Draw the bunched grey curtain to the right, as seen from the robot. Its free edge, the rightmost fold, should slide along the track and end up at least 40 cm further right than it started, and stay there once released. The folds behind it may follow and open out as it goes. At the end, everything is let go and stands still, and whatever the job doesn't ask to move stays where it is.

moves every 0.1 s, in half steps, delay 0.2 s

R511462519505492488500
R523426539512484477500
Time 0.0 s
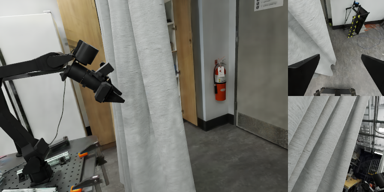C518 R476551407572568517522500403086

R527404548515478469500
R527404548515478469500
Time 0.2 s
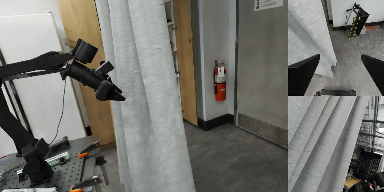C518 R478544410575562523527502404086

R527406548514478470500
R526406546514480470500
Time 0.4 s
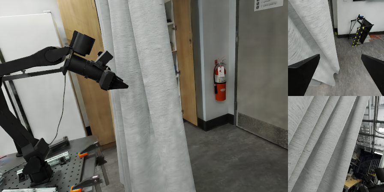C518 R482532416580549534536505407086

R525406547514480470500
R526406549514478470500
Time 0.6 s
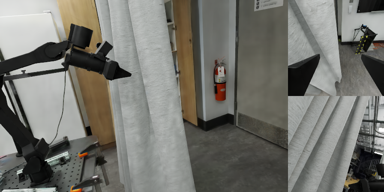C518 R484526420582542540542505409086

R526404546515478471500
R525404547515478471500
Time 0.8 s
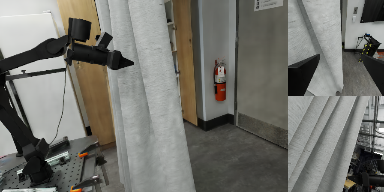C518 R487516425582531547549505413086

R525404547515480469500
R525406547515480469500
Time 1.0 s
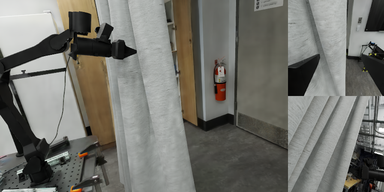C518 R490507429581520555555504417086

R516444528508488482500
R503480510503494495500
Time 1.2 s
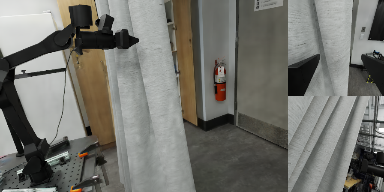C518 R493497434579508561561502421086

hold
hold
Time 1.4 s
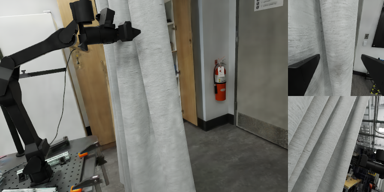C518 R494495436577506563563502423086

hold
hold
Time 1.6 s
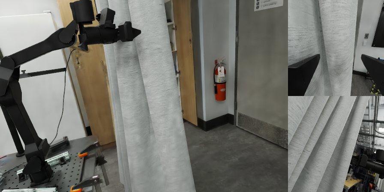C518 R494495435577506563563502423086

R509500508
R520500514500498500500
R523500517
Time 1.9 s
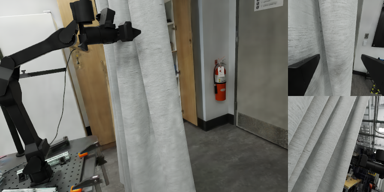C518 R494495436577506564564502423086

R523500517499496498500
R521500519
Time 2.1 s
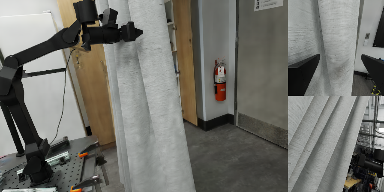C518 R497495438577506564564502423086

R521498519500496500500
R517498514
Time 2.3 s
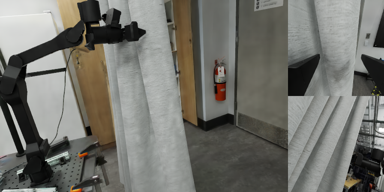C518 R500496440576506565565502424086

R515498503
R516498494
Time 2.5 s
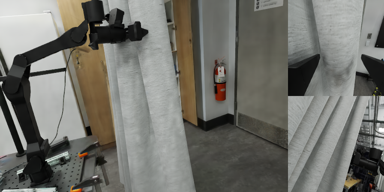C518 R501496441575506566566502425086

R513498484499504498500
R510500475500508500500
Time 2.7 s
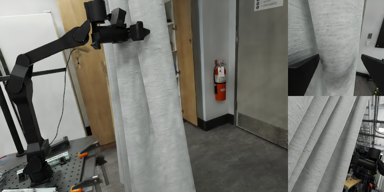C518 R503496441575506566566502425086

R511500470500510500500
R507500478
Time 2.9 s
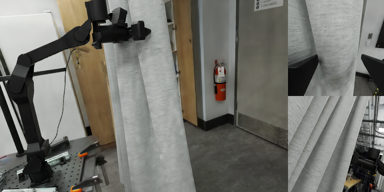C518 R503496439576506565565502424086

R509500479500506500500
R508500475500506500500
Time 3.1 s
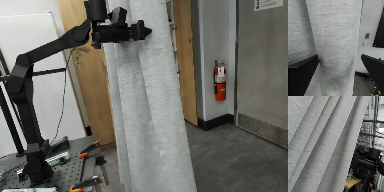C518 R504496437577506563563502423086

R510498468500508500500
R510500468500508500500
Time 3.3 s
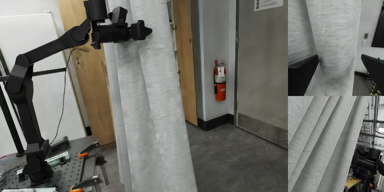C518 R505496435578506562562502421086

R510500468500508500500
R510502468500508500500
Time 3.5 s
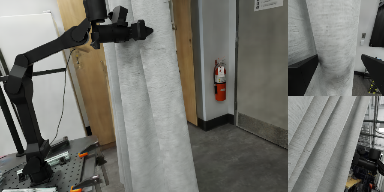C518 R506496432580506560560502420086

R510500468500508500500
R508500469500508500500
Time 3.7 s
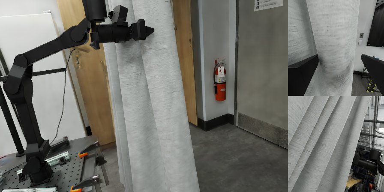C518 R507496428582506557557502418086

R510500468500508500500
R508498469499508498500
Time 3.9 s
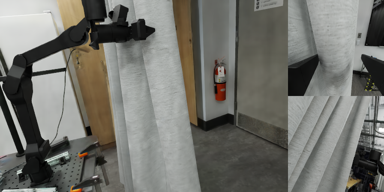C518 R508496425583506556556502417086

R508498469499508498500
R508498469500508500500
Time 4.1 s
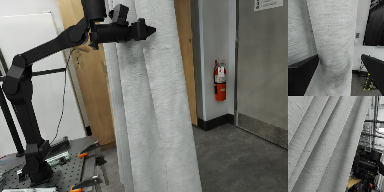C518 R509496422584506554554502416086

R510500468500508500500
R510496468502508499500
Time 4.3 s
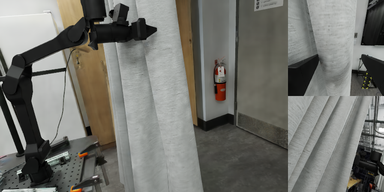C518 R509496420585506552552502414086

R510498468500508500500
R508500469500508500500
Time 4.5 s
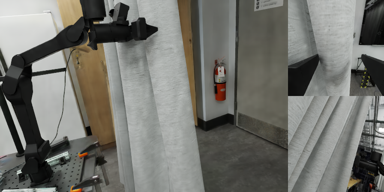C518 R511496416587506549549502413086

R510498468499508498500
R511500470500508500500
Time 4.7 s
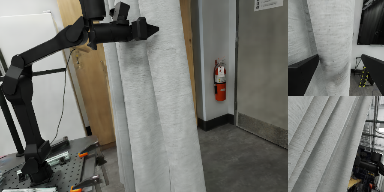C518 R511496414588506547547502412086

R510498468500508500500
R509500471500506500500
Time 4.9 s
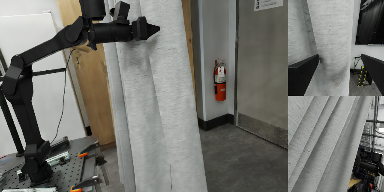C518 R512496410589506545545502411086

R510498468500508497500
R511500470500508500500
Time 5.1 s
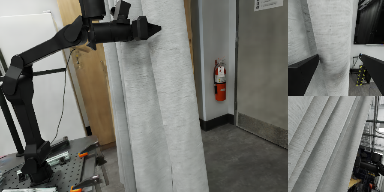C518 R513496407590506543543502410086

R511500470500508500500
R508498469500506500500
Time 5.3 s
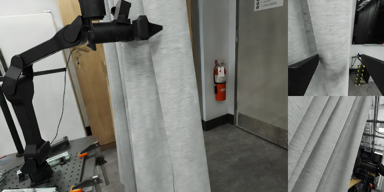C518 R514496404591506541540502409086

R510500468500508500500
R510500468500508500500
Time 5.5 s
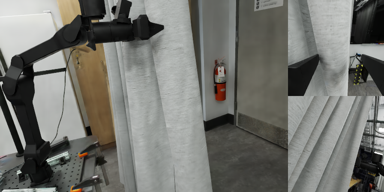C518 R515496401592506538538502408086

R511498470500508500500
R511498470500506500500
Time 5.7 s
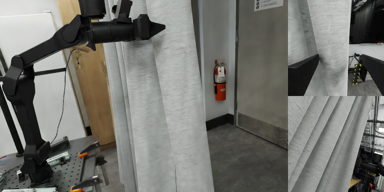C518 R516496399593506537537502407086

R511498470500506500500
R510498468499508498500
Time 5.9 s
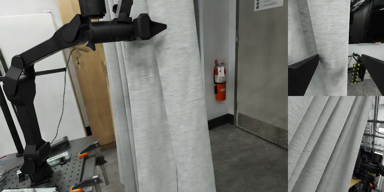C518 R517496396594506535535502406086

R511500470499508498500
R511502470500506500500
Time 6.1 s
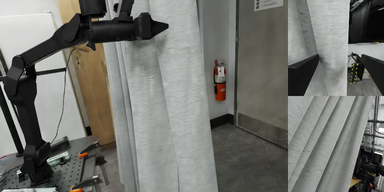C518 R518496393594506533533502406086

R509502471500506500500
R511504470500506500500
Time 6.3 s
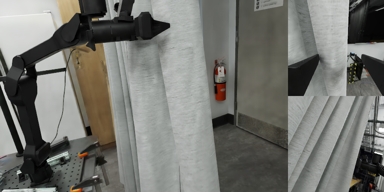C518 R519496389595506530530502405086

R511504470500506500500
R511504467500508500500
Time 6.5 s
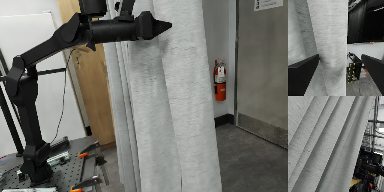C518 R520496386596506529529502404086

R511504470500508500500
R512504471500506500500
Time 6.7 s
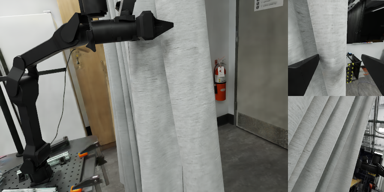C518 R521496384596506527527502404086

R511504470500506500500
R512506468500506500500
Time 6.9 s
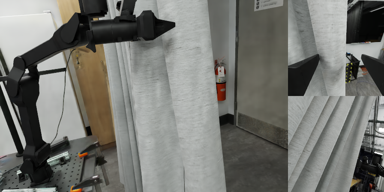C518 R522496381597505525525501403086

R512510471501506502500
R512508471500506500500
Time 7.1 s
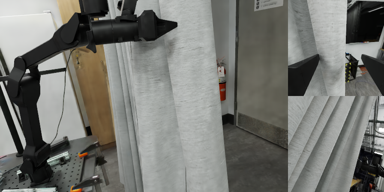C518 R523497378597505523523501403086

R512510471500506500500
R512510471500506500500
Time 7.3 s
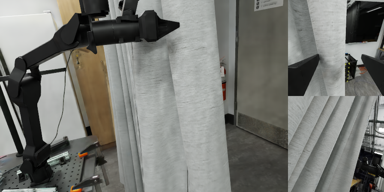C518 R524497376598505522521502402087

R512512468500506503500
R514510470498506501500
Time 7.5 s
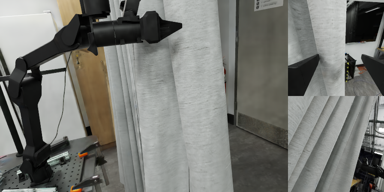C518 R525498373598505520520502402087

R512510471500506500500
R512512471500506500500
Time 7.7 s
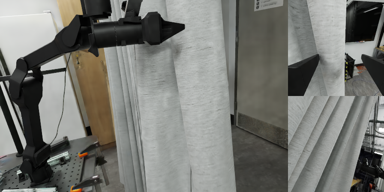C518 R526499370598506518518502402087

R512514471
R513516473501506502500
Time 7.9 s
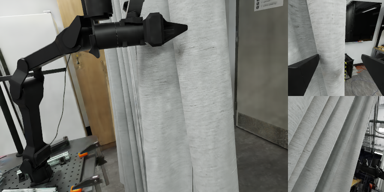C518 R527500367599505516516502401087

R513514473500506500500
R513514473
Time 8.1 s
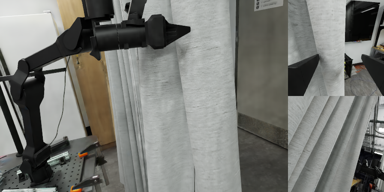C518 R528501365599506515515502401087

R513514473500504500500
R512514474501506502500
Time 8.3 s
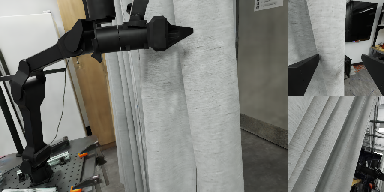C518 R530503361599505513513502401087

R513514473501506502500
R512512471500506500500
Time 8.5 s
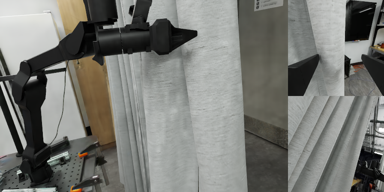C518 R530503360599505512512502401087

R513516473
R512518474498504501500
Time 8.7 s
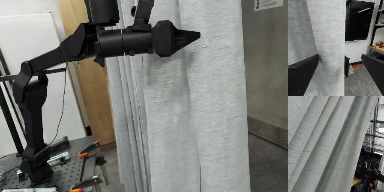C518 R532505357599506510510502401087

R512516474498504501500
R513516473500504500500
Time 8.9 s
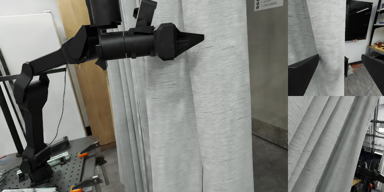C518 R533506354599506509509502400087

R512514474500504500500
R512518474501504502500
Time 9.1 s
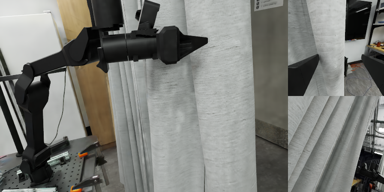C518 R534507352600506508508502400087

R512516474500504500500
R512514474500504500500
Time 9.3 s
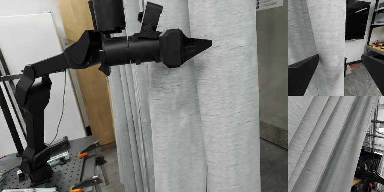C518 R535509349600506507507502400087

R507510484
R507510486500504500500
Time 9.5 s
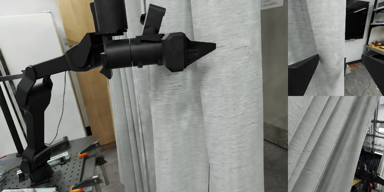C518 R536510347600506505505502400087

R507512484
R509512479
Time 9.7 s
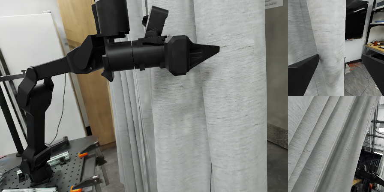C518 R537511346600505504504502400087

R510514481
R508510485501502502500
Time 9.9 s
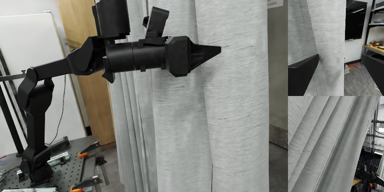C518 R537512344600505504504502400087

R507508486
R505508488500504500500
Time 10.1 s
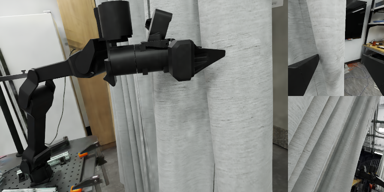C518 R538513343600506504503502400087

R507510489
R505510490
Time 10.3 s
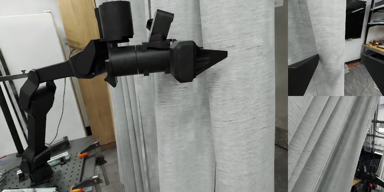C518 R538513342600506503503502400087

R505508490
R504506489
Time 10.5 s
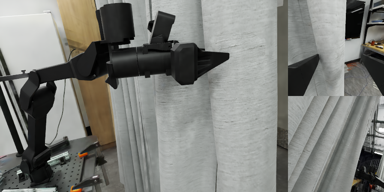C518 R539514341600506502502502400087

R505506490
R505508490
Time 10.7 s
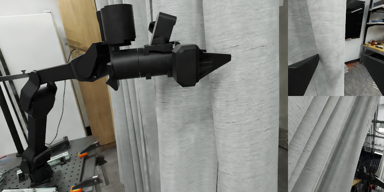C518 R539514340600505502502502400087

R505508490501502502500
R503508492
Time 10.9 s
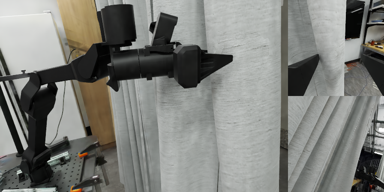C518 R540515339600505502502502400087

R503508492498502501500
R504508489
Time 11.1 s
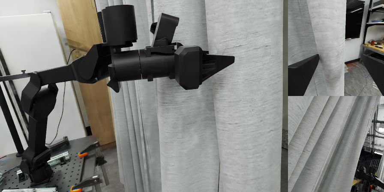C518 R540516338600506501501502400087

R505506490
R505506490500502500500
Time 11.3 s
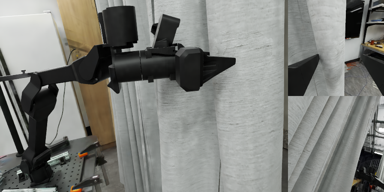C518 R540516338600506501501502400087

R502506493
R502502496
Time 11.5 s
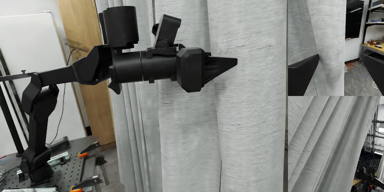C518 R541516337600506501501502400087

R502504496
hold
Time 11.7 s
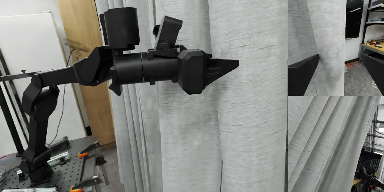C518 R541517336600506501500502400087

hold
hold
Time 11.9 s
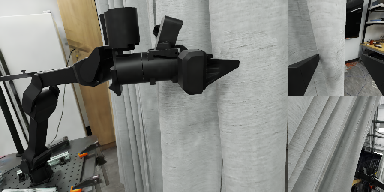C518 R541517336600506501500502400087

R494502500503502500500
R489500499
R463478500500506500500
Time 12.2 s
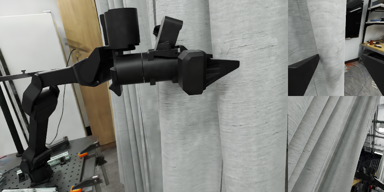C518 R541517336600507500500502400087

R442456500499510498500
R421438499499512498500
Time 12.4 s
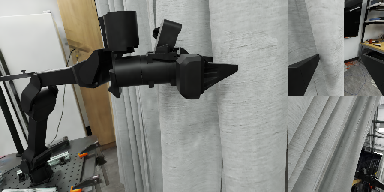C518 R538517336600507498498503400087

R411432500499512498500
R442458500500506500500
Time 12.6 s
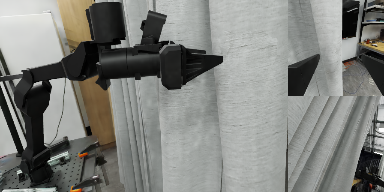C518 R528509335600506493493502400087

R480484501
hold
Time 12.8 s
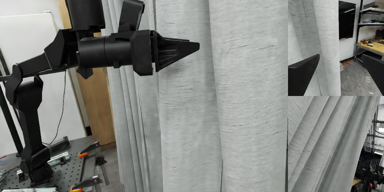C518 R523505335599506490490502401087

hold
R500496503
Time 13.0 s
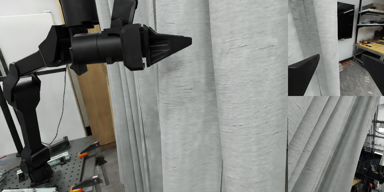C518 R524505335599507490490502401087

R500496503
hold
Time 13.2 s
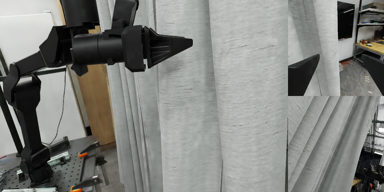C518 R524505335599506490490502400087

hold
hold
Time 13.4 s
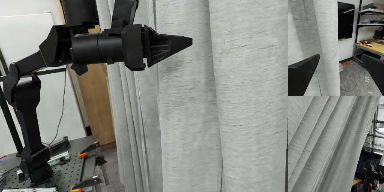C518 R524505335599506491490502400087

hold
hold
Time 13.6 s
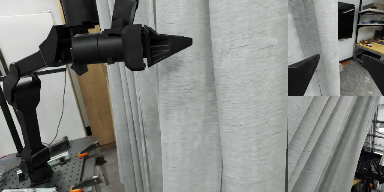C518 R524505335599506491490502400087

hold
hold
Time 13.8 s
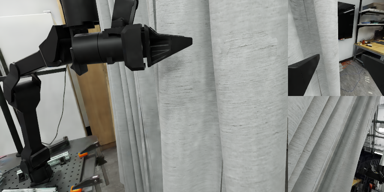C518 R524505335599506491490502400087

hold
hold
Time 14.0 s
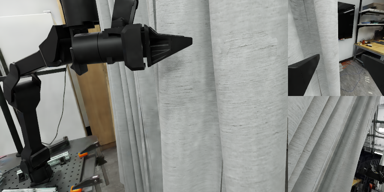C518 R524505335599506491490502400087

hold
hold
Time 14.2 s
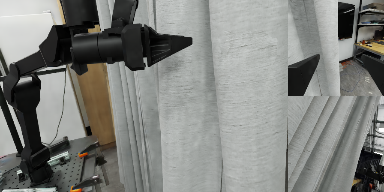C518 R524505335599506491491502400087

hold
hold
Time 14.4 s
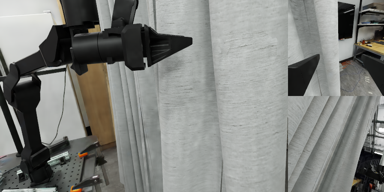C518 R524505335599506491491502400087

done
